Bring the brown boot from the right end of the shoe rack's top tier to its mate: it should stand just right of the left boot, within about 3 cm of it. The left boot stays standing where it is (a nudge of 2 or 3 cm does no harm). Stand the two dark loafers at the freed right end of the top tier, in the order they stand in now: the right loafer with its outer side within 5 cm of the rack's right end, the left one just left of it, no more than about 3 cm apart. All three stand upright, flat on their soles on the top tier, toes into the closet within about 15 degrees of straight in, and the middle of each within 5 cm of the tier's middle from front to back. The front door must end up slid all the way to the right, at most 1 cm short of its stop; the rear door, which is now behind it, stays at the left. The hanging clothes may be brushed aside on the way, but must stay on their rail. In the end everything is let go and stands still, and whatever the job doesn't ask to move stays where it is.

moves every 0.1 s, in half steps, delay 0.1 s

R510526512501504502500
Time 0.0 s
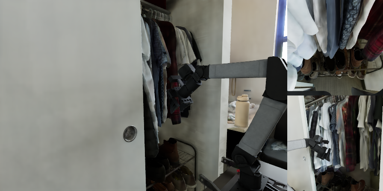C507 R548544432456565562580497560073

R519552524502508506500
R521554521499508504500
R523568522497510505490
R518564528502508508490
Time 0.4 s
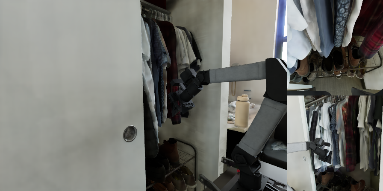C507 R551551435458564564583498556066

R523578535503510512500
R518562526500508508500
R515556529503508512493
R510554535506508513495
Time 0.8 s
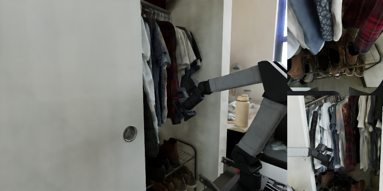C507 R556561439460562567586500551060

R519578538504510513500
R518570526498510509500
R514570527498508509495
R513568532501508512495
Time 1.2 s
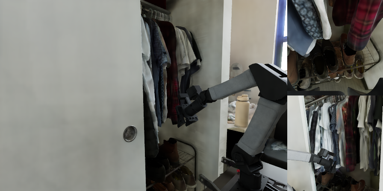C507 R559571444462560570589503545055

R521580536501510512500
R520572526498510509500
R514568527501508510495
R512562536503508512495
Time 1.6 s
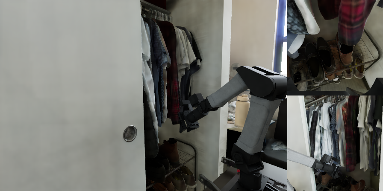C507 R563581449464559573591506540050

R518576543504512513500
R517566529501510510500
R507560533503508510500
R501552548505508511500
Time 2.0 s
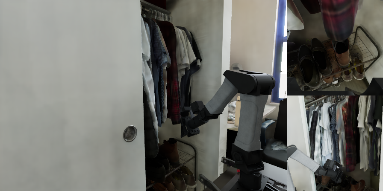C507 R566591455466557575593510535047

R503562562505510511500
R505548546503508510500
R498532559505508511500
R490522574510508512500
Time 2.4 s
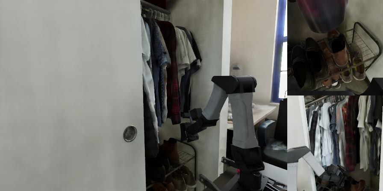C507 R567602461468557576595512530047

R488532589507510510500
R492532560504508507500
R495532556502508506495
R495530562502508506495
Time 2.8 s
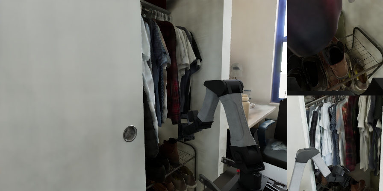C507 R565605473468553579595515528044

R493534571500508506500
R495530568499508504500
R495528554497506503500
R496526545494506502500
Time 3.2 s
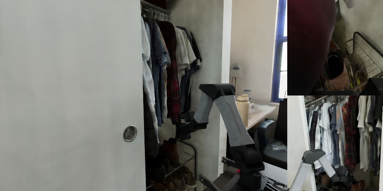C507 R562607485468549581595517527042

R499528532492504500500
R501534518489504499494
R505540509487504498494
R505544503484504496500
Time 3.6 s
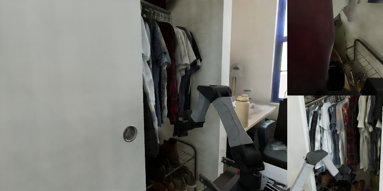C507 R560605493468546583595518527032

R504544501484504496500
R506542500487504498500
R504540501487504498500
R504540501487504498500
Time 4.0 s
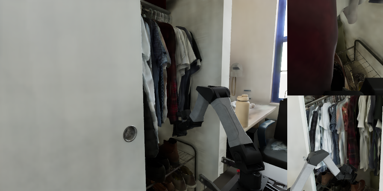C507 R560606495468547582595518527036

R506540498487504498500
R506540492489504497500
R509540487489504497500
R508540485487504498500
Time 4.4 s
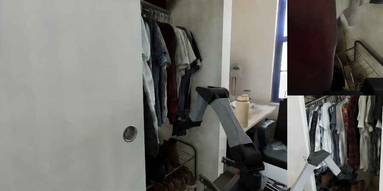C507 R559606497468547582595518526036

R508540485487504498500
R508540485487504498500
R507534488489502497500
R505522490493502498500
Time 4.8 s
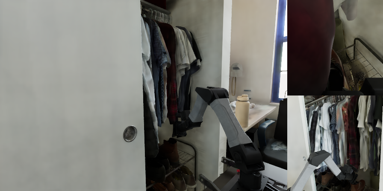C507 R560610495470551580595518525036

R503508497
hold
R501496502
hold
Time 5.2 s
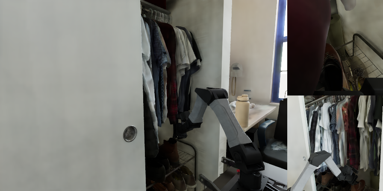C507 R560611495470552580595518524036

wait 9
R499500517505496494500
R499500534511492487500
R498502552515486481500
R501506560518484476500
R499520563518484476500
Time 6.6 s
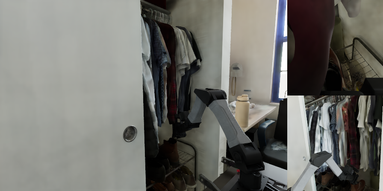C507 R562611501471550582596511527036

R489532563518484476500
R460548549513480482500
R431562526506476486500
R434550511504480493500
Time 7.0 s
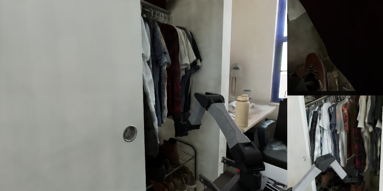C507 R564617511474545585596501529035

R500500500500500500500
R500500500500500500500
R503496495
R498494494
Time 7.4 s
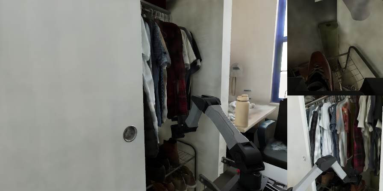C507 R562618512473545585595500530035

R496494495
R498496492
R498494494
R498496494
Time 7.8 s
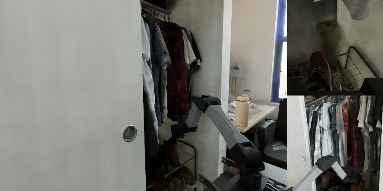C507 R562618512473545585595500530035

R498494494
R496494495
R496494495
R497492497
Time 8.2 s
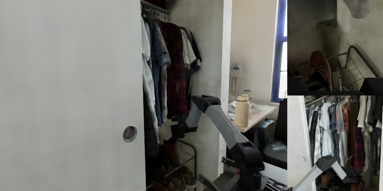C507 R562618511473545585595500530035

R498490499
R498488501
R498488501
R498492501
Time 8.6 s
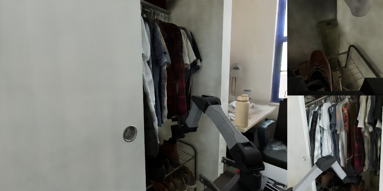C507 R562618511473545585595500530035

hold
R501504498
R501506498
R499506498
R499504498
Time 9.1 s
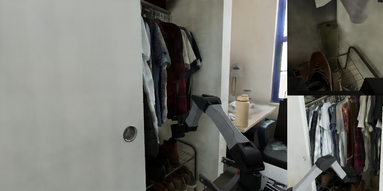C507 R562617511473545585595500530035

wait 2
R496508501
R492512500500496500500
R490516501
R488520501501494498500
R484524503501492498500
R484524503501492498500
R483528505501492498500
R481534506503492497500
R479540508503492497500
R480540510504492499500
R482534511504494499500
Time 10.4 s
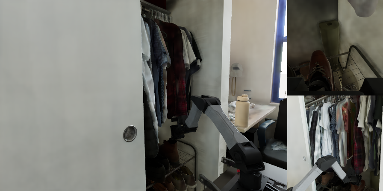C507 R561620511472546584595500532035

R483528513506494498500
R484524515508494500500
R484528517508494500500
R484532517506494500500
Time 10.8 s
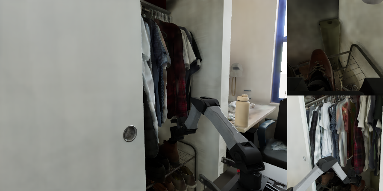C507 R560622512472545585595500532035

R485530513506494498500
R486524510504494499500
R488516508504494499500
R488514508506494498500
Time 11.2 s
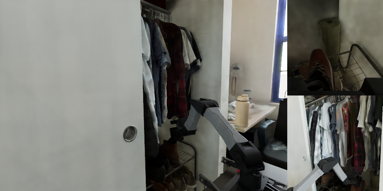C507 R560623513471545585595500532035

R487516506504494499500
R487516506504494499500
R488516503
R492512502
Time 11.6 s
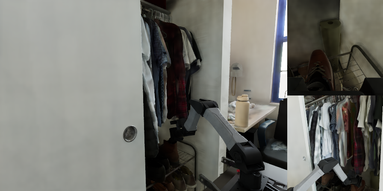C507 R559625513470544585594499534035

R496504501
R499498504
R501494504
R501496502
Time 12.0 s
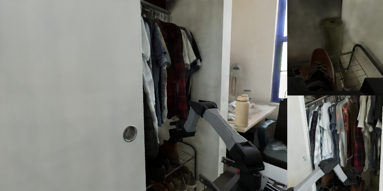C507 R558626513469543585594499535035

hold
hold
hold
R502502499500502500465
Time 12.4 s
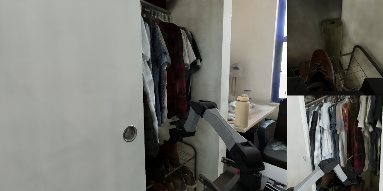C507 R558625514469543585594499535035

R502502499500502500465
R502502499500502500478
R501502498498500501490
R501502498498500501490
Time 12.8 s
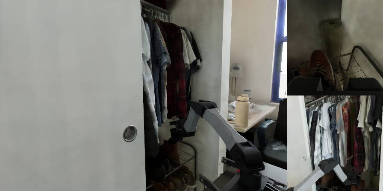C507 R558625514470543585594498534010

R501502498498500501490
R507478490
R514456483
R518436476500502500490
R516416477
R512416492
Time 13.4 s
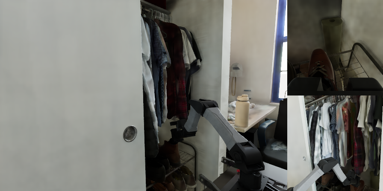C507 R560625508470547583594499534009

R508416512511502501492
R505420524514502504492
R503420526516502504492
R503420526516502504492
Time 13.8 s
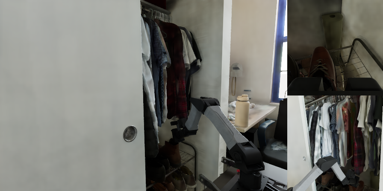C507 R560625507470550582594499535008

R503420526516502504492
R503422526516502504492
R501426531518502505492
R497432534520502505492
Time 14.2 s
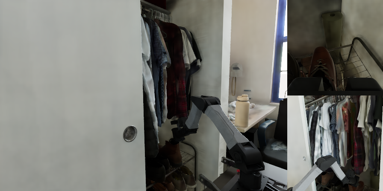C507 R561623505471552580594499534008

R495440533521500507492
R492450529518500505492
R489456528518500505492
R488462524516500506492
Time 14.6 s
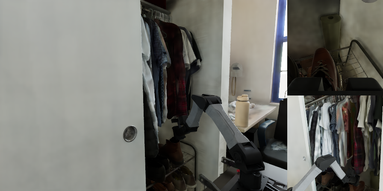C507 R562620507472550582594499534008

R488466522516500504492
R491470519514500504492
R492476517509500504492
R497484511507500502492
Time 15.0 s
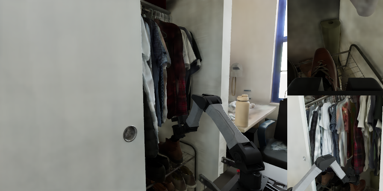C507 R562617509471545584594498534009

R496490507
R497496505
hold
hold
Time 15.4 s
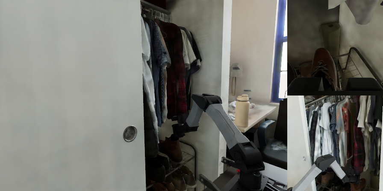C507 R562616509471544585594498533009

R522498481499500502492
R543498461497500503492
R538500458
R552506448495500504492
R558514442495500504492
R562518426491496505492
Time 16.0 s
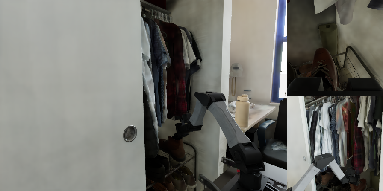C507 R569612504472543586595499531009

R542522438491494505492
R539510439493490504492
R536494438495488504492
R538482429493484504492
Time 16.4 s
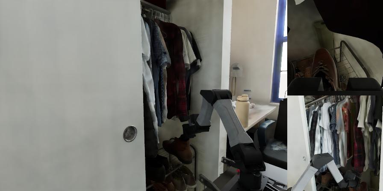C507 R579612496473545585596502529009

R523446435495476504492
R511418443494470502492
R477432434490468501492
R443464419485468500492
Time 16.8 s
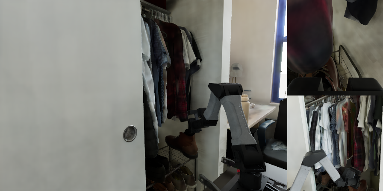C507 R585593493467538586594501535009

R425510405479472500492
R408562389469474501492
R426590403463480500492
R431584412466484499492
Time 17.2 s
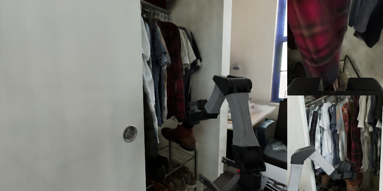C507 R574586485459537583590500544009

R437564420475490499492
R456548436483496499492
R455542436485498498492
R446542434485498500492
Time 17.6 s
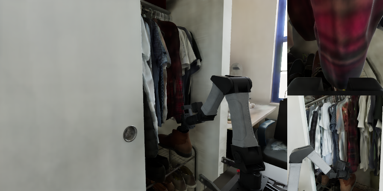C507 R565588477455541579587502549009

R438544428487498498492
R451544439487498499492
R451544439487498499492
R452542441489500497492
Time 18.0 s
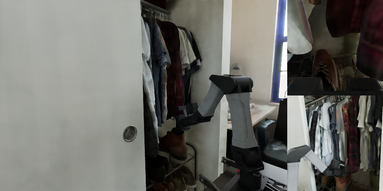C507 R554589469451542577585504552009

R448540436491502496492
R462538448491502496492
R457538444491500498492
R457538444491502496492
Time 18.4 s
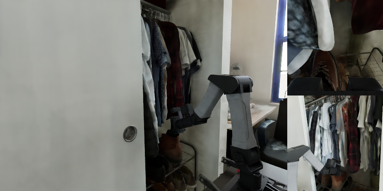C507 R544589462449542575584504554009

R451540437490504495492
R465538450490504495492
R462540447491502496492
R463540444490504495492
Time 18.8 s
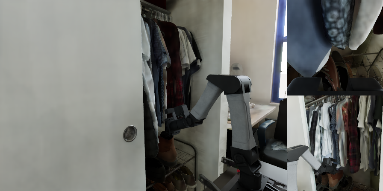C507 R533589455447542574582505557009

R458542439491504492492
R472540452491506492492
R467544451492504494492
R463548452491504492492
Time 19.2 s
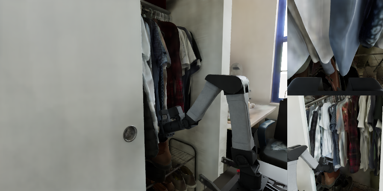C507 R524589447445542572581505559009

R456550450493506491492
R471550465493506491492
R471576479493506491492
R472598496493508490492
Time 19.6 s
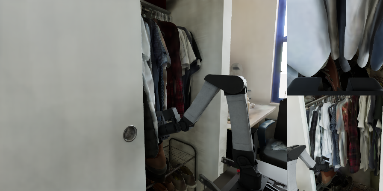C507 R516590439443542571579506561009

R474610505495510489492
R484618515497510488492
R487616520498508492492
R487610527498508494492
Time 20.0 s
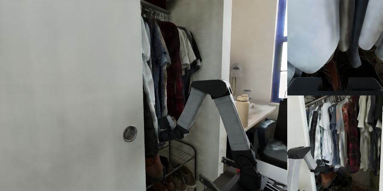C507 R511604440446545571581504559009

R476594540501506498492
R469582553501506498492
R471566550
R469558557
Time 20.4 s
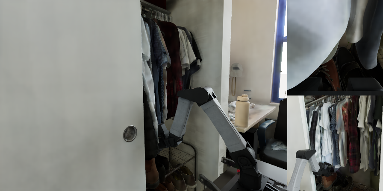C507 R504613447446545571581505559009

R474558555499504496492
R478566548496502493492
R489578534492502488492
R500588521491502484492
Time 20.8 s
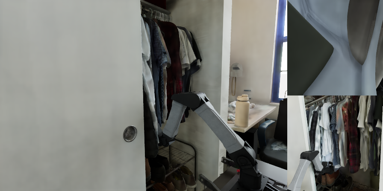C507 R496611458445538574582507557009

R505594511488500481492
R511598503488500479492
R516598499486500479492
R522592496486500479492
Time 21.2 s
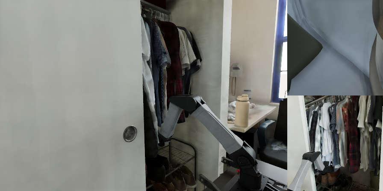C507 R492613461445538574582507557009

R526592495488500481492
R525590493489500482492
R523592493489500482492
R524594495491500482492
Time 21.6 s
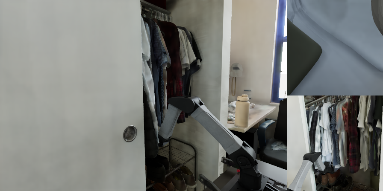C507 R492616462445539573581507558009

R524592495491502482492
R527586492491502484492
R531580491491502484492
R531576491491502484492
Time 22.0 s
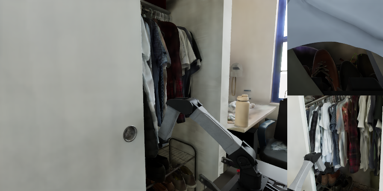C507 R491618462444540573581507558009

R531574491491502484492
R531574491491502484492
R531574491491502484492
R531570491491502484492
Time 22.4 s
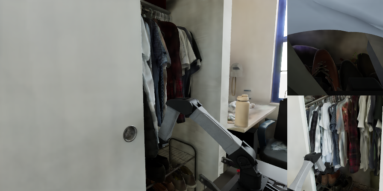C507 R491620462444541572581507558009

R529556492494504485492
R528542496494504487492
R520524498497504490492
R520522496497504490492
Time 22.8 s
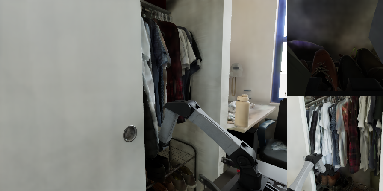C507 R492624462445543572581506558009

R517522495497504490492
R518522497497504490492
R518522497498504492492
R518520497496504493492
R517520495496504493492
R517520495496504493492
R515520496496504493492
R515520496496504493492
R515520496496504493492
R515520496496504493492
R515520496496504493492
R515518496496502493492
R513518496496502493492
R513518496496502495526
R511516495496500495526
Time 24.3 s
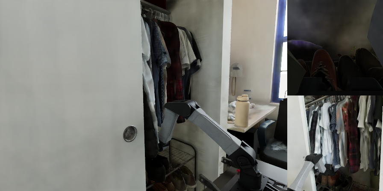C507 R493624462446543572581505558010

R510516493496500495524
R494518481493492498500
R488516474491488498500
R489516476493488498500
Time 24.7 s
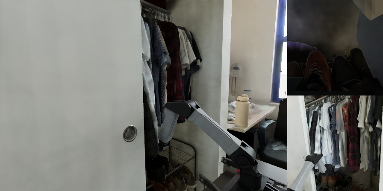C507 R495624464451543576585503553034

R490516478494490500500
R491510482494490500500
R494488471493490498500
R499464459493492498500
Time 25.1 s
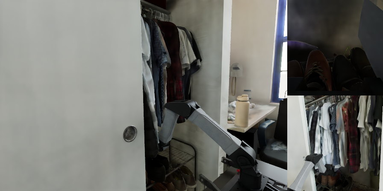C507 R495625464450543575584503554034

R521442442490494495500
R536422431489496491500
R544426429490496493500
R548436434492496494500
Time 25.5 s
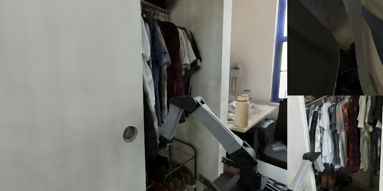C507 R503619454452551571583502555034

R547448441495498497500
R558468456498496492500
R568482470499496490500
R556472492505494494500
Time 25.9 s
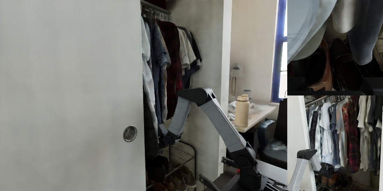C507 R515620443456560567582498557034

R537464535513492501500
R521460573520490505500
R512466592526488505500
R494466574525488507500
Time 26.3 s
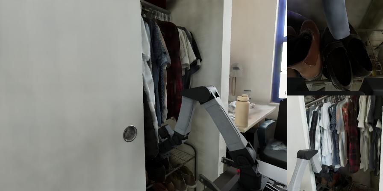C507 R527622447460563566582492557034

R490476574524486505500
R490476582524484505500
R493476600528484504500
R492468588525488507500
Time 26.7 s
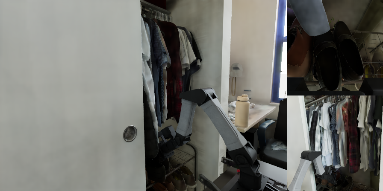C507 R532627455459563566578486561034

R496468588526488505500
R494472589528486504500
R498480601530484502500
R495474583526486503500
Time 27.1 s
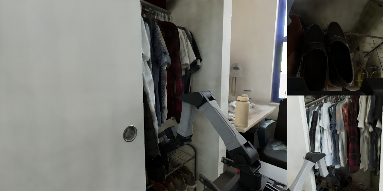C507 R536631464459561568575481563034

R490472582521488502500
R478470581520488503500
R474474582515488502500
R478480569511490501500
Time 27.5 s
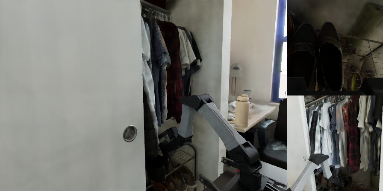C507 R538632473458559569572476565034

R488484553508494500500
R487486543504496501494
R481486537502496501494
R476482538502496501500
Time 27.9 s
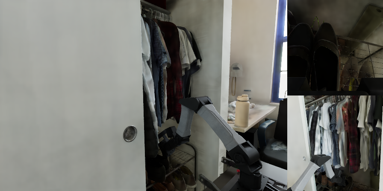C507 R539635478459562567571475566025

R474480541502496501500
R476478540
R478480538502498501500
R480482533
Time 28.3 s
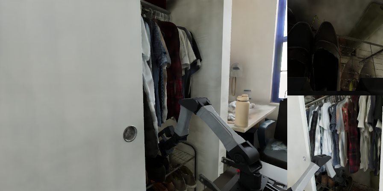C507 R537636480460564565569475568029

R484478530
R485474527506498505500
R484472525508498506500
R484470530510498507500
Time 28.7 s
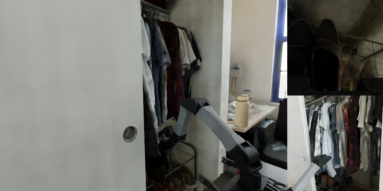C507 R537637480460567563569476568029

R482468530510498507500
R482466530510498507500
R483468528510498507500
R487476520508500506500
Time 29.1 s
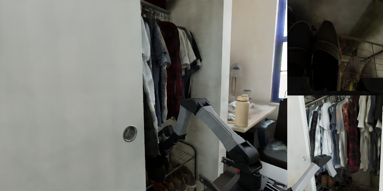C507 R536635482459565564569476568029

R491482513507500504500
R495486510505500503500
R495486510
R496488507
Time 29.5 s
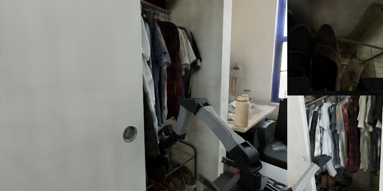C507 R535634483458564565569476568029

R497490505
R499492502
R499494502
R499494502
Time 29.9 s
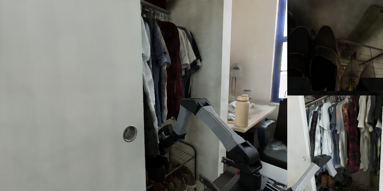C507 R535634484458563565569476568028

R499494502
R501494502
R500494500
R501494502
R501496502
R500496500
R498496501
R500496500
R500496500
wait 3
R501504498
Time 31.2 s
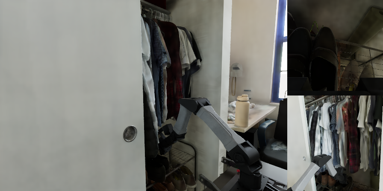C507 R535633484458562566569475568028

hold
R495518512502500501500
R489534526505502503500
R484548540509502504500
R484568540507502504500
R497572518
R501572510500502500500
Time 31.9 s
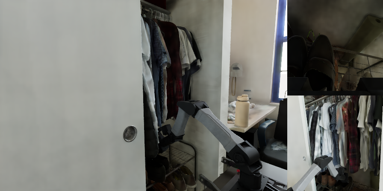C507 R531636492456556570570474566029

R501562510504502501500
R496556516507502502500
R498552513507502502500
R499548511505502503500
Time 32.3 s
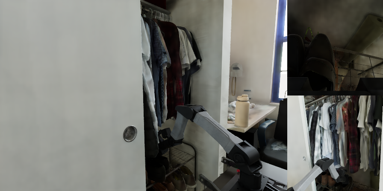C507 R530640494455553572571473565028

R498546509505502503500
R502542506
R503544503502502501500
R501546504502502501500
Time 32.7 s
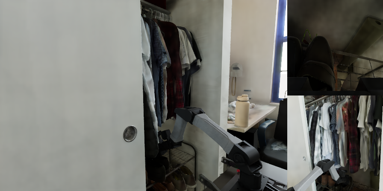C507 R528641496454550573571472564029

R500544506504502501500
R501540504
R504532501
R504530499
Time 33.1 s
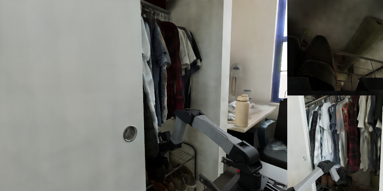C507 R528643497453549574571471564029

R504528499
R504528499
R503526497
R505520496
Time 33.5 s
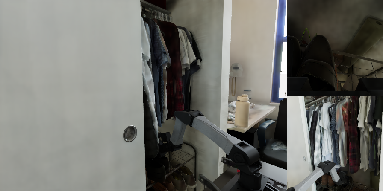C507 R528645498453547575572471563028

R507514494
R507514494
R507514494498502499472
R505514494498502499472
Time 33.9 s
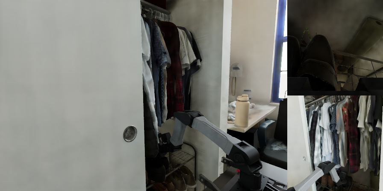C507 R528645498453547575572471563015

R505510496498502499485
R503504497
R503504497
R503504497
R508484500498502501497
R513462502501502504497
R518446503504502505497
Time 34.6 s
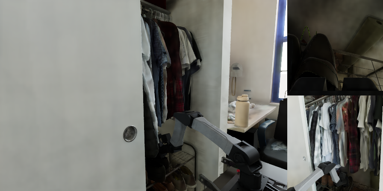C507 R528646498453547575572470563003

R521430507504502507497
R515432510504500507498
R505432517506500507498
R493432521509500508498
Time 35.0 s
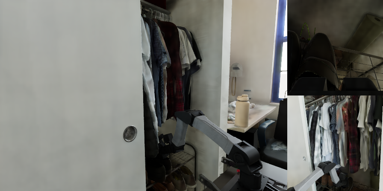C507 R532646496454548574572471563003

R492432521509500508498
R492432521509500508498
R492432521509500508498
R488432524509498508498
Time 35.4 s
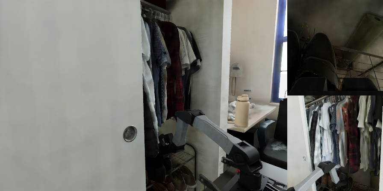C507 R533646495454549574572472563003

R484436525511498509498
R483440528513498509498
R480450524513498509498
R482462518510498507498
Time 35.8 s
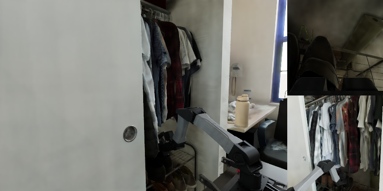C507 R533641497454549575573472563003

R487476512508498506498
R488482510508498506498
R488484510508498506498
R490486509506498505498
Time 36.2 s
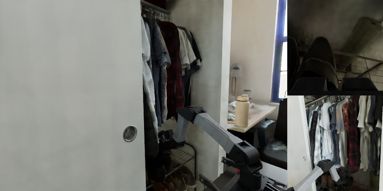C507 R532639497454547575573472562003

R491490507
R495494504
R497496503
R497496503
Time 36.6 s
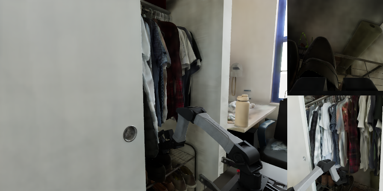C507 R532638498452545576573472562003

R497496503
R499496502
R499496504
R499496504
R499498502
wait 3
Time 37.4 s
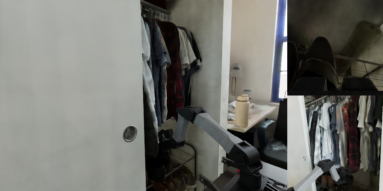C507 R531638498452544576573472562003

R525502514500502500498
R550502529
R571500544500504500498
R588502554499506498498
R592508551499506496498
R586520540496504495498
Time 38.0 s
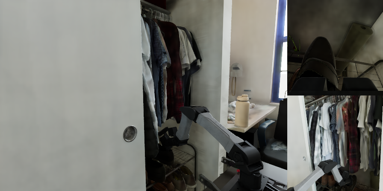C507 R543633508455540580577472558003

R575530528492500494498
R569540522490498493498
R568548520488496493498
R570556517486496494498
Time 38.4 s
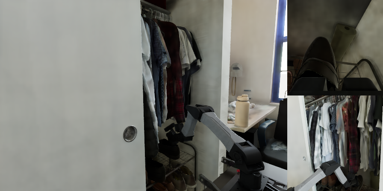C507 R555628518457537583579470554003

R575568516484498494498
R581576514482498495498
R581578512482498495498
R574578512482498495498
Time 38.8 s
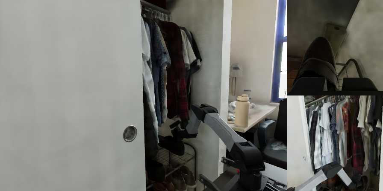C507 R568627526459536584580470552003

R572580511482498495498
R566582506480496495498
R558586500478496496498
R543590490479496498498
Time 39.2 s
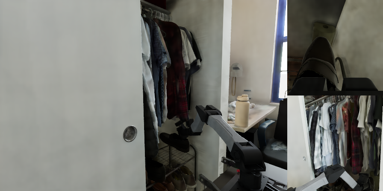C507 R580625535462535585581469549003

R528604482476494496498
R516614475476494496498
R511620472474494495498
R513628467473496493498
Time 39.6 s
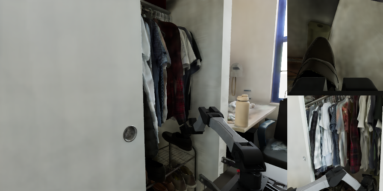C507 R583625539460534585581469550003

R516632460473498493498
R518638455471502492498
R522636452471504492498
R524636452471504492498
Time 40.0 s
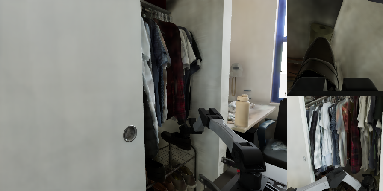C507 R582625540457534584579469553003

R523636450471506492498
R525634449471506492498
R525634451471506492498
R525634451471506492498
R525632451471506492498
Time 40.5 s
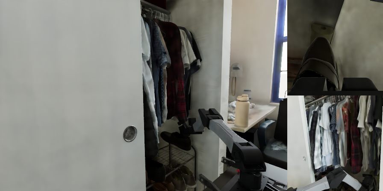C507 R582626540456533583579469554003

R527636450470508490498
R527636450470508490498
R527632450470510490498
R528612459473508491498
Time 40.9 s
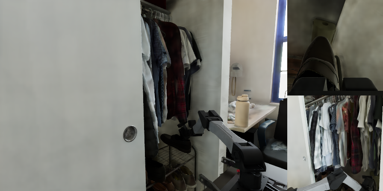C507 R584637537460541582579470554003

R513568473484504496498
R498522492
R491506498
R491506498
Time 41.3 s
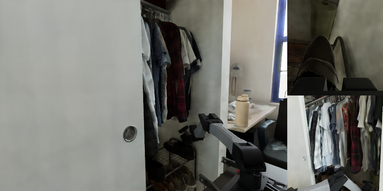C507 R587644533463547580580472554003

R489506499
R491506498
R491506498
R493508498
R493508498
R495508497
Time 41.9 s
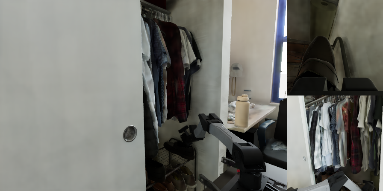C507 R587644534463546580580471553003

R496508495
R496508495
R496508495
R496508495
R496508495
R496508495
R496508495
R498506494
R496506495
R498506494
R498506494
R498506494
R498506494
R498506494
R498506494
R498506494
R498506494496498501520
R498506494496498501520
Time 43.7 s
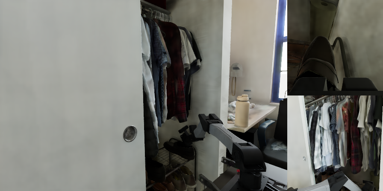C507 R587644534462546580580471553004

R499506496498498501518
R503508495
R507510496495504497500
R507510496495504497500
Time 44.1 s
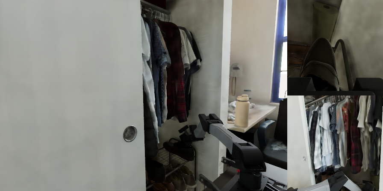C507 R586643534460545580579472555023

R507510496495504497500
R513486486493504498500
R516462477491504496500
R520430455489504497500
R520394446491504496500
R513394438
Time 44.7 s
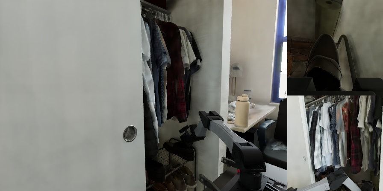C507 R587640526461552576579476557022

R505406438504500499500
R502426435510500499500
R503450460510500499500
R482460466510498499500
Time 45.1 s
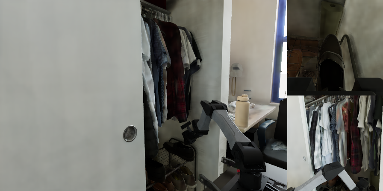C507 R587632512461554574579478557022

R463456471513498501500
R449450459511498501500
R453446480513498501500
R450448485513498502500
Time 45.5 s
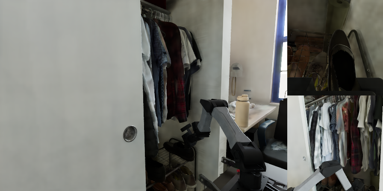C507 R581633503459555572578480560022

R451450483513500502500
R446458465511500503500
R460462476509502502500
R452462476509500502500
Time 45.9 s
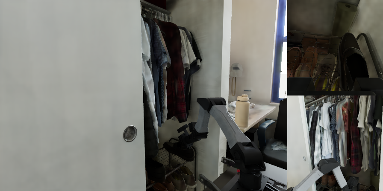C507 R572632496456555571576481562022

R452458476511502503500
R444458466509502504500
R457460479511502503500
R452462478509502504500
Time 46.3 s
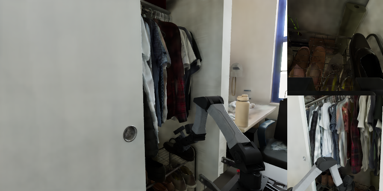C507 R563632488454555570575482564022

R454462476509502504500
R444462464509502504500
R454462478509502504500
R450464477509502504500
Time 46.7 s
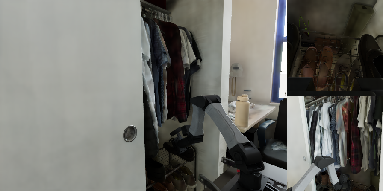C507 R555632480452556568574483566022

R451464475509504504500
R446466464507504504500
R458466477507504504500
R452466476508502506500
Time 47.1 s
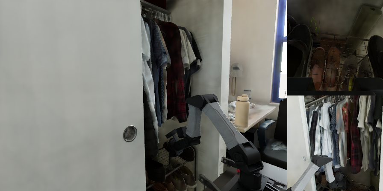C507 R547633472451556566572484567022

R451466475508504506500
R444468464508504506500
R455468473508504506500
R451472483505502503500
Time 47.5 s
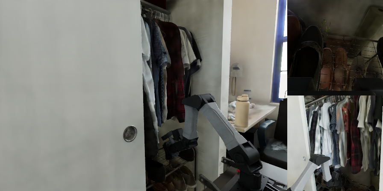C507 R538633464449556565571485569022

R458474498502504501500
R459478503500506500500
R459480503
R465482502498504501500
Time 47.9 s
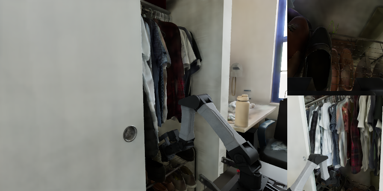C507 R532632462448556565571486569022

R479492506495504497509
R488496516494506495509
R492498521494506493505
R492502517494504493500
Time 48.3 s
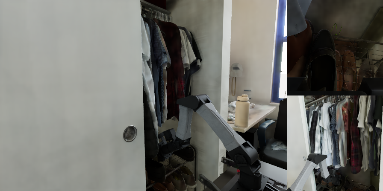C507 R528631464449557564571487569032

R495512510491502492500
R497518505489502491500
R499520502489502491500
R503520497491502492500
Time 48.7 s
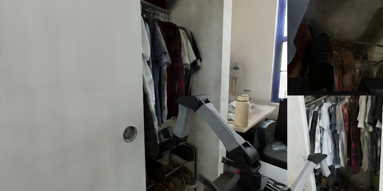C507 R526631467450559563571487569031

R506520492494502493500
R507518490494502493500
R506516492494502495500
R505514494496502495500
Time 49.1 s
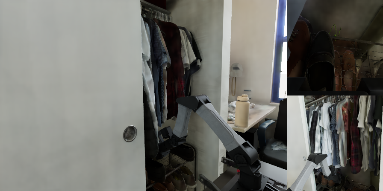C507 R526632466451561562571487569031

R503510497
R502506499
hold
R499496504
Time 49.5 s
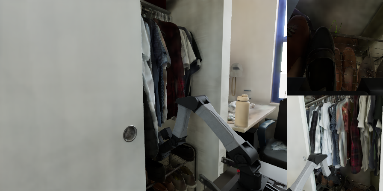C507 R527633465452563561571487569031

R499496502
hold
hold
R489514512503500503500
R480530524506500505500
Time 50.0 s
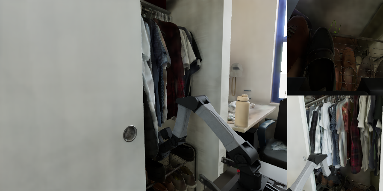C507 R527633466452563562572487569031

R472544533508500506500
R470546534510498507500
R477524528510498507500
R475514530513500511500
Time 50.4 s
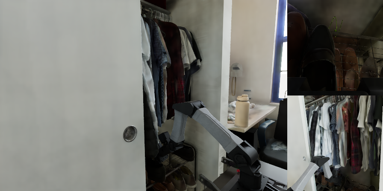C507 R524643469452562562572487569031

R474504532515500510500
R473504535516500512500
R477506528513498511500
R481504522513498511500
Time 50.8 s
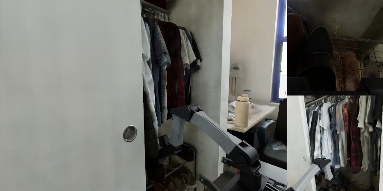C507 R521646473450557565572486568031

R485502521513500509500
R487496518511498509500
R487496518510498507500
R486498517510498507500
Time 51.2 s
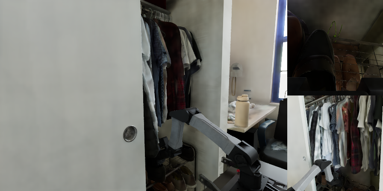C507 R519648475449553567572485567031

R487498518510498507500
R489496513508498506500
R492494509508498506500
R494490508506498505500
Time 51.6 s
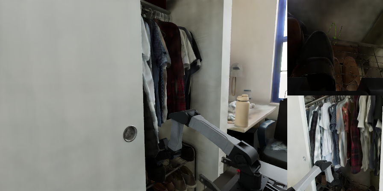C507 R518649477448551568573485567031

R493492506506498505500
R495492506
R495494506
R497494503
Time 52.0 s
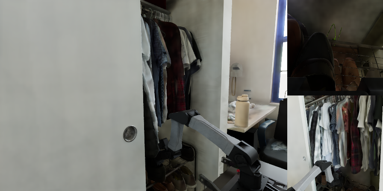C507 R518648477447549569573484567031

R499496502
hold
hold
hold
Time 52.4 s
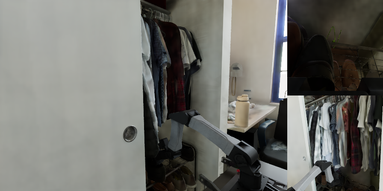C507 R518647478447548570573484567031

R501504498
R499504498
R499502498
hold
hold
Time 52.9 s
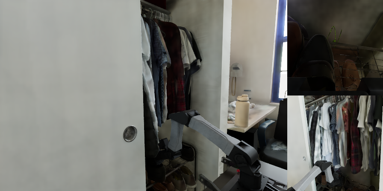C507 R517648478446548569573485567031

hold
R502500499499500498470
R500500500499500498470
R502500499499500498483
hold
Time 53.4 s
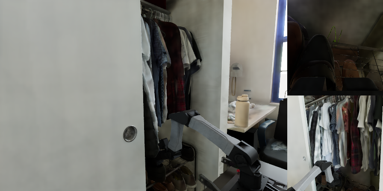C507 R517648478446548569573485567004

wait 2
R507480502502502501497
R512458505506502505497
R516442506509500508497
R515426508512500511497
R504424522514500513497
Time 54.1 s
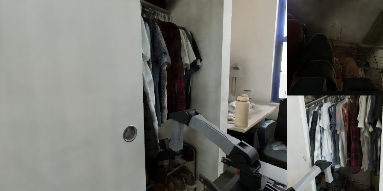C507 R521648475447550568572485568003

R492426529514500513497
R483426534517500514497
R481426535517502514497
R481426535517502514497
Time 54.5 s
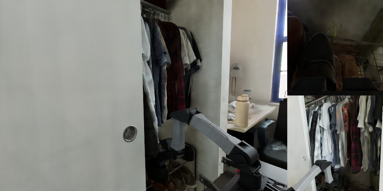C507 R522648474447551568572485568003

R481426535517502514497
R483428534517502514497
R482436532515502515497
R484452525514502513497
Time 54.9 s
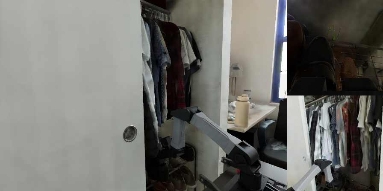C507 R521642476446548569572485567003

R488470516509500510497
R490482509506500507497
R491490505504500505497
R492492502
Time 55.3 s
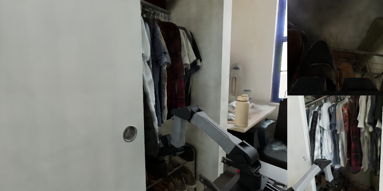C507 R520639478445544571573484566003

R494494502
R496496501
hold
hold
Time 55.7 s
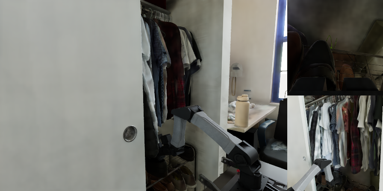C507 R520639478445543572574485566003

hold
R522502519
R544500537500502500497
R545500539
R559500552
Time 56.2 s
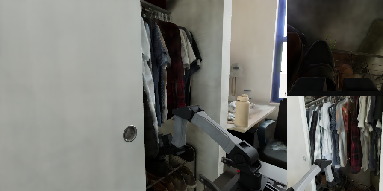C507 R524639481445542572574487565003

R558500558501502498497
R556502559
R544508544
R548518538496498495497
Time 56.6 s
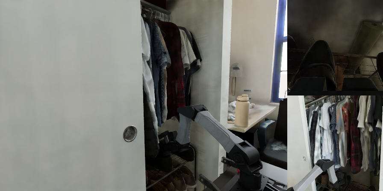C507 R534635492447538576577486562003

R553530533492498494497
R561534537490498495497
R545538527490496495497
R554544528490496493497
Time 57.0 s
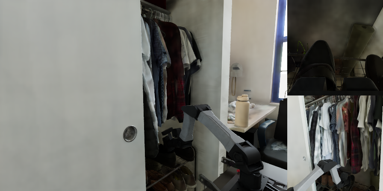C507 R542632500448536577579485560003

R560554528488496493497
R565562529486496494497
R553568516483496492497
R556570515483498492497
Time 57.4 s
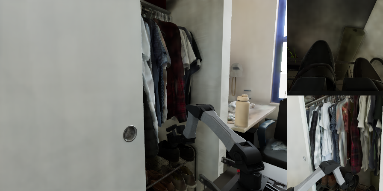C507 R551630510449534579580484558003

R557570517481496493497
R556568521482496495497
R543566513484494494497
R541576505481496493497
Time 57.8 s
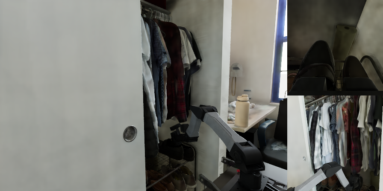C507 R560630517451535580581484557003

R530586497479496492497
R520594490477494492497
R516596483477494492497
R512590478477494494497
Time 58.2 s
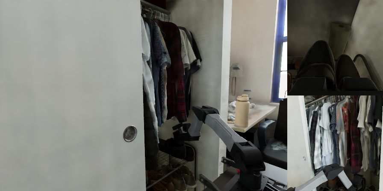C507 R564633521452537580581483556003

R510586476479494493497
R508582477479494493497
R506578477482494495497
R504578478482496495497
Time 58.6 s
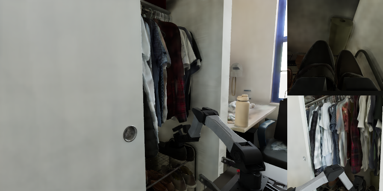C507 R565637521452540578580484557003

R505580476482496495497
R505576474482496495497
R505572474484496494497
R505566474484496494497
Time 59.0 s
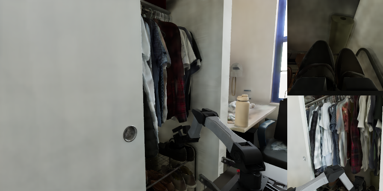C507 R565639521452541578580484558003

R505562476486496496497
R504560476486496496497
R504560478486496496497
R504556476484496496497
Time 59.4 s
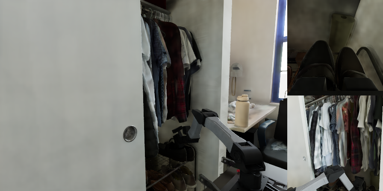C507 R565641521452542577580483558003

R504542478487498498497
R502522485492498500497
R500518485492498500497
R500518485492500500497
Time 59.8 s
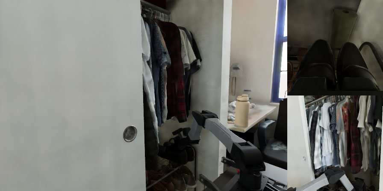C507 R566644520452544576579484559003

R500518485494500500497
R500518485494500500497
R501518487494500500497
R501518487494500500497
R501518487494500500497
R501518487494500500497
R499516488494500500497
R499514490
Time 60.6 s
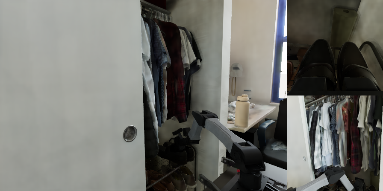C507 R566645519452545575579485559003

R499514490
R501514489
R501512489
R500510492
R500506494
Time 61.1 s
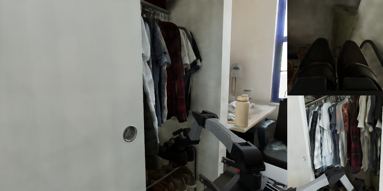C507 R566646519452546575579486559003

R501504496
R501504498
R501504498498500499519
R501502498500500500519
R501502498500500500517
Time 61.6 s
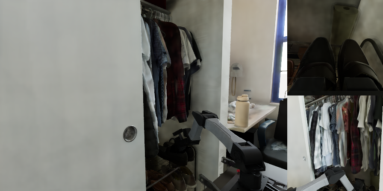C507 R566647517451547573579487560024

R504496505
R503490512506502498500
R504490513506502498500
R504490513506502498500
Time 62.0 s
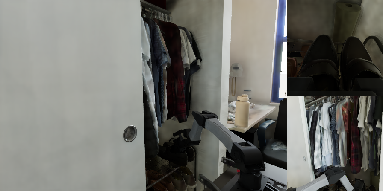C507 R566648517451548573579488561022

R504490513506502498500
R509466504503502497500
R515442496
R521412471497502497500
R521382458497500497500
R522386448
R519402443
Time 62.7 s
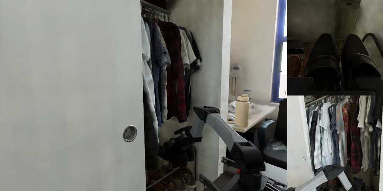C507 R569638508453552571579490560022

R519426434506498500500
R514450454508498500500
R517452458509498502500
R519442459513498501500
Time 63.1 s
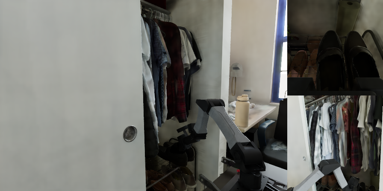C507 R572635496454555569580492560022

R524432445513498501500
R517432472515496502500
R513432473515496502500
R513434465515496502500
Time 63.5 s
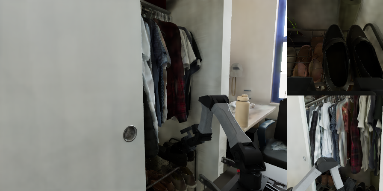C507 R575632486454556569580492559022

R516438439511496503500
R512444461511496503500
R501436466513496502500
R492426465516496504500
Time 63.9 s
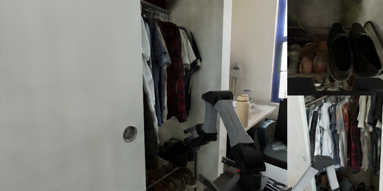C507 R578629475454556568580494559022

R485416446516496504500
R487430468514496504500
R471418463515496508495
R454404449515496510495
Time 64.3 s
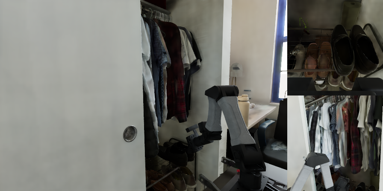C507 R577621467453554570580492559018

R440388422514498513495
R436380423517500514500
R442382427517502514494
R449392423512506513500
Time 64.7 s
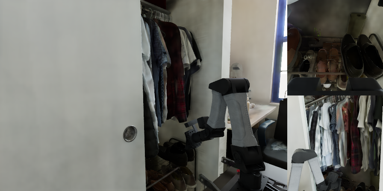C507 R567604453447546571578493562011

R452402414506506513500
R454414407501508512500
R457430400496508509500
R459444393491510507500
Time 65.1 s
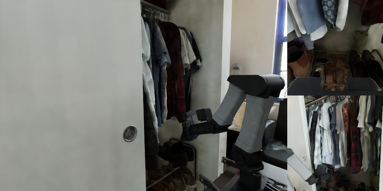C507 R555584440442534574577493564008

R467466401488512503500
R479484412485514500500
R490500424484518496500
R506512450486518494500
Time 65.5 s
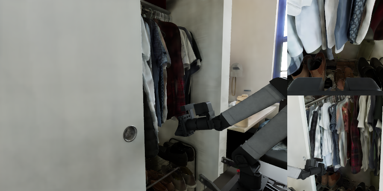C507 R545575425438531573576497565008

R502500456493518496500
R493486454497518497500
R477468440500514500500
R485466461501512504500
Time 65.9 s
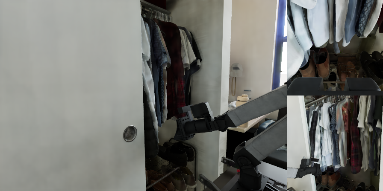C507 R541575414440535572576497565008

R491462469504518505492
R490468465503520503492
R471464444503514503500
R481468464504514505500
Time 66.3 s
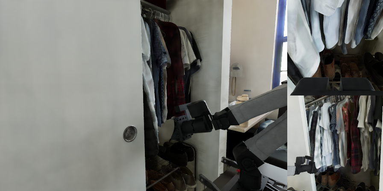C507 R535571405440533573576497565000

R487472470504518505500
R486474467503520503500
R470470446505514503500
R479470462504512505500
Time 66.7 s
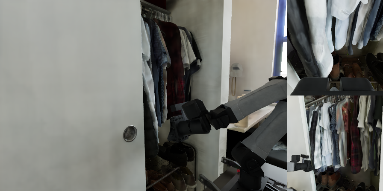C507 R529568396441532574577496563000

R482470468504516507500
R481472464504518505500
R466468447506514505500
R476472459504510505500
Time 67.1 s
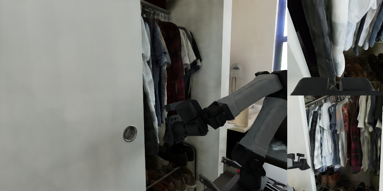C507 R522565388442530576579496562000

R482470466504514507500
R481472462504514507500
R467468445504512505500
R478474459504508505500
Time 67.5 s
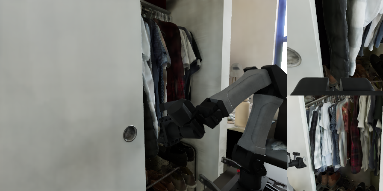C507 R516562379444528578580496560000

R481474464504510505500
R485476469506510505500
R479476462505510503500
R481476462504506505500
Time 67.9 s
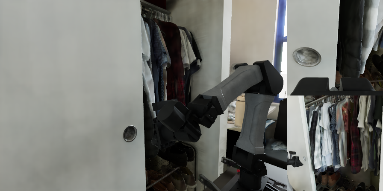C507 R510560371445527579581497558000

R491478477503506503500
R498480486505506503500
R499482488505506503500
R496482487505504503500
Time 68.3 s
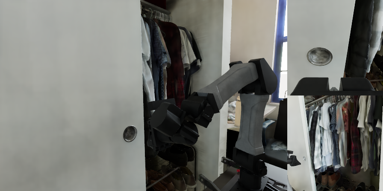C507 R508559367446526580582497557000

R497484488
R497482490
R495482489
R494480487
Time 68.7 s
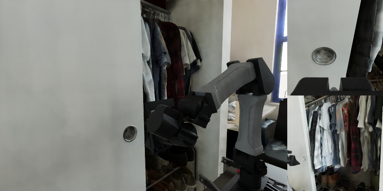C507 R506558365446525580583497556000

R497482490
R501484498
R504486501
R505488503
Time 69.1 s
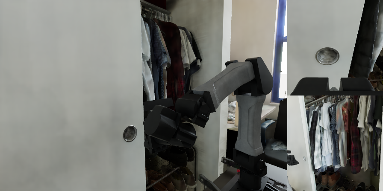C507 R505558363446525581583497556000

R504486501
R502486501
R502486499
R500490500
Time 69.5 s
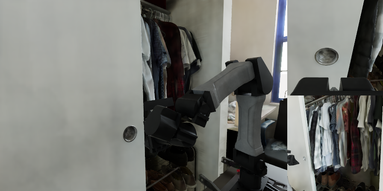C507 R506557364447525581583496556000

R502494499
hold
hold
hold
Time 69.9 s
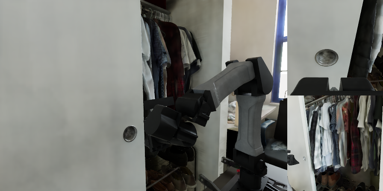C507 R506556364447524581583496555000

hold
R485492515498502501500
R469486530498504501500
R450480544499504502500
R438478551499504502500
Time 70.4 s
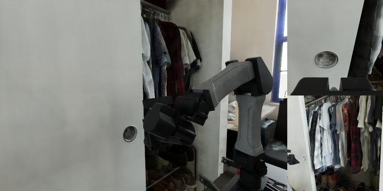C507 R504554367449523583585497553000

R434486546
R433494536497496497500
R440504530497494497500
R445510526497494497500
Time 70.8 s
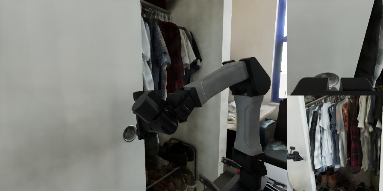C507 R496551375452522585587498550000

R467514524497492497500
R486514523497492497500
R506514529497492497500
R525518536497492497500
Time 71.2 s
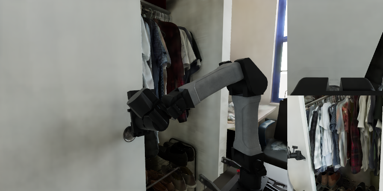C507 R493551379451522584586498551000

R542516552497494497500
R552512564
R572510583504504493500
R591510601509512489500
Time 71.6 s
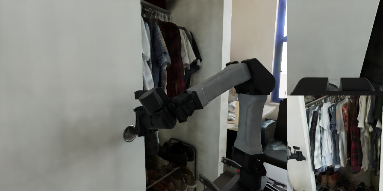C507 R496552380440525576579507560000

R595512606514520483500
R610512620519526478500
R599512611522532475500
R607512617521532477500
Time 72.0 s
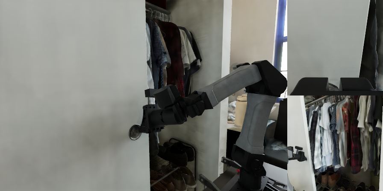C507 R503552385435526572576510565000

R607512617521534479500
R613512619518530484500
R620512621518532484500
R601512606518532482500
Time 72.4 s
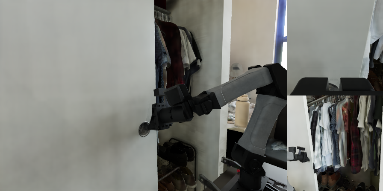C507 R512552393435526572576509565000

R600512602518534482500
R602512602516532483500
R606510601513528488500
R607510598511524488500
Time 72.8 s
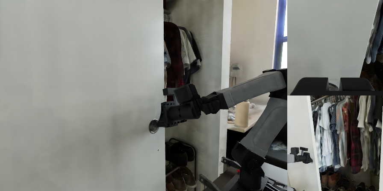C507 R522552401438525575578506562000

R612510601513526486500
R617510602514526483500
R614510598514526483500
R615510596514526483500
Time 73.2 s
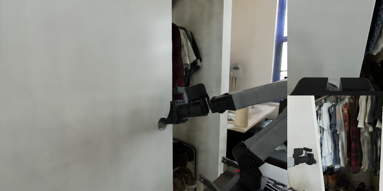C507 R534552410439525575579507562000

R612508593512524484500
R603508585511520487500
R598508580511516487500
R593508577511512488500
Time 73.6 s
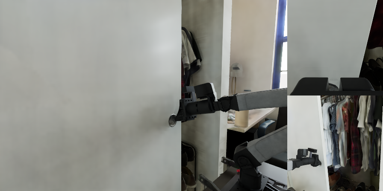C507 R548552422445525580583505555000

R584508569509506489500
R580508569509504489500
R576508570509502489500
R570508569508500491500
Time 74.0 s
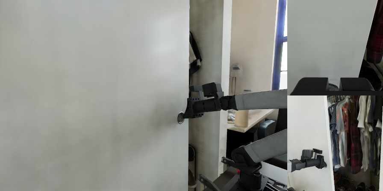C507 R560552432448525582585504553000

R570506571508500491500
R575502572508500491500
R576500570510502491500
R579498573512502490500
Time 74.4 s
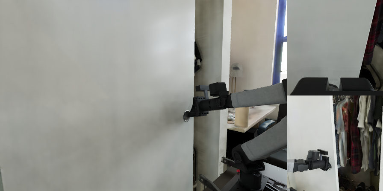C507 R569553440446525580584506554000

R584496576511504488500
R584496576511504488500
R589494576513506488500
R594492579515508487500
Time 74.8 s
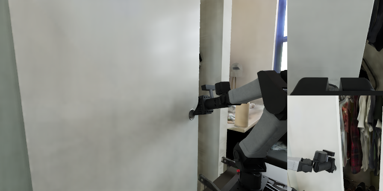C507 R579553448445526579583508555000

R593492577517508487500
R597496578515508485500
R599494578516508485500
R599494576515508485500
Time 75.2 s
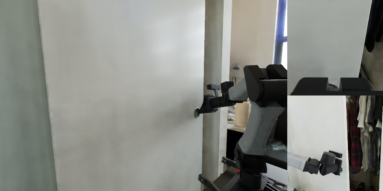C507 R589553456444526579582509556000

R602492579515510485500
R602492581514510483500
R602490581516510483500
R605490582516510483500
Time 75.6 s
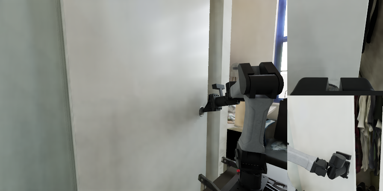C507 R600553464443526578582511556000

R607490584517510480500
R604488580517510480500
R607488582517510480500
R609486583517510480500
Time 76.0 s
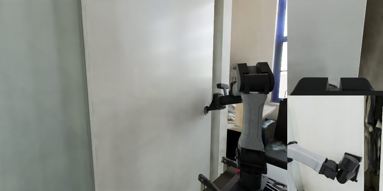C507 R611553473444526579583512555000

R596486572517508480500
R590486568519508480500
R583486564519508480500
R572486556518506482500
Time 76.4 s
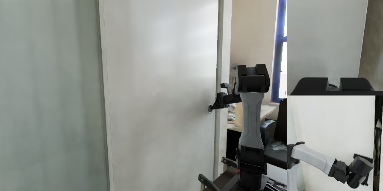C507 R621553482446526580584510554000

R565486552516504483500
R557486546516504483500
R551486541516502485500
R547486539516502485500
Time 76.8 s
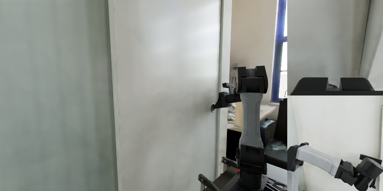C507 R625553485445526580584512554000

R549486540520504482500
R554486545521506479500
R559486547522508475500
R564484550524510474500
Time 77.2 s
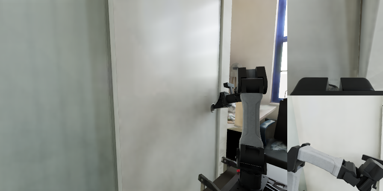C507 R625553485442526577581517556000

R567484552525510472500
R567484553527512469500
R569484551528512467500
R569484551530514466500
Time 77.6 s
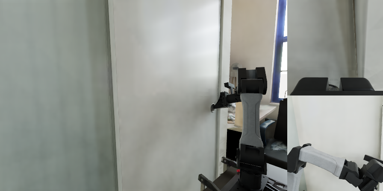C507 R625553485440526576580521556000

R571484550529514464500
R500500500500500500500
hold
hold
R509500502
R509500502
R507502502
R505502503
R505502503
R505500503
R502500501
R502500501
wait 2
R507498494507502494500
R508496485511504488500
R512494476515506481500
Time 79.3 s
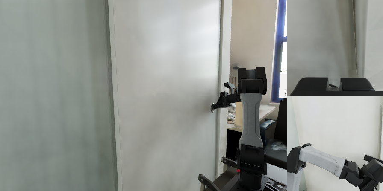C507 R625553485441526576581519556000

R516492468521508477500
R516486460523506479514
R514484456523504479509
R515488452518500484540
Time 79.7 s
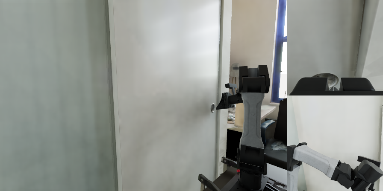C507 R629553479449526582585506552014

R515496452512498490534
R511502453507496496528
R502506456504492501507
R490504465503490503500
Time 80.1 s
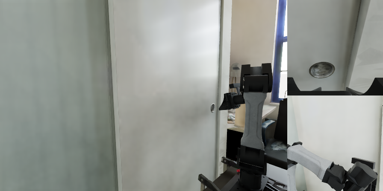C507 R635553474454525585588497548049

R482502466502488506525
R477502465502486508525
R479502462500488508515
R479504462500488508500
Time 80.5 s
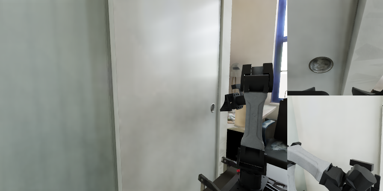C507 R636553472454525585587495548075

R479504462498488509500
R477504463498488509500
R476504467499488511500
R473500472499488511500
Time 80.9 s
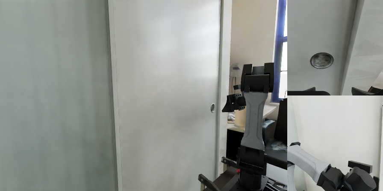C507 R638554470454525585587495548074

R471500477499488511500
R471498479499488511500
R472498481501490510500
R472496481501490510500
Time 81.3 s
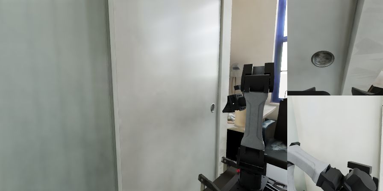C507 R637554469453525585587496549074

R477496484500492508500
R485496490502494506500
R492498494
R497502497
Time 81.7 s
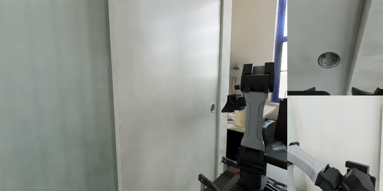C507 R634554467449523583585499553074

hold
hold
hold
hold
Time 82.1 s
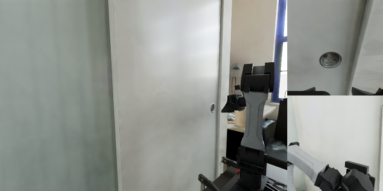C507 R634554467449523583585499553074

hold
hold
hold
hold
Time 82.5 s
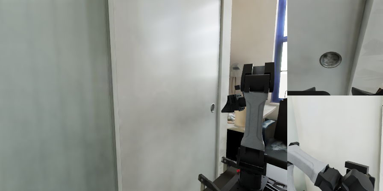C507 R634554466449523583585499553074

hold
hold
hold
hold
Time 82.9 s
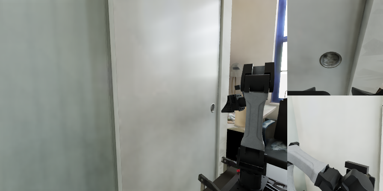C507 R634554467449523583585499553074

hold
hold
hold
hold
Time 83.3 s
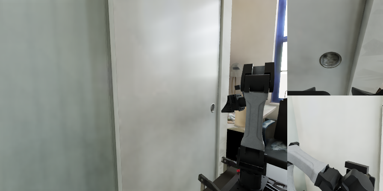C507 R634554467449523583585499553074

done
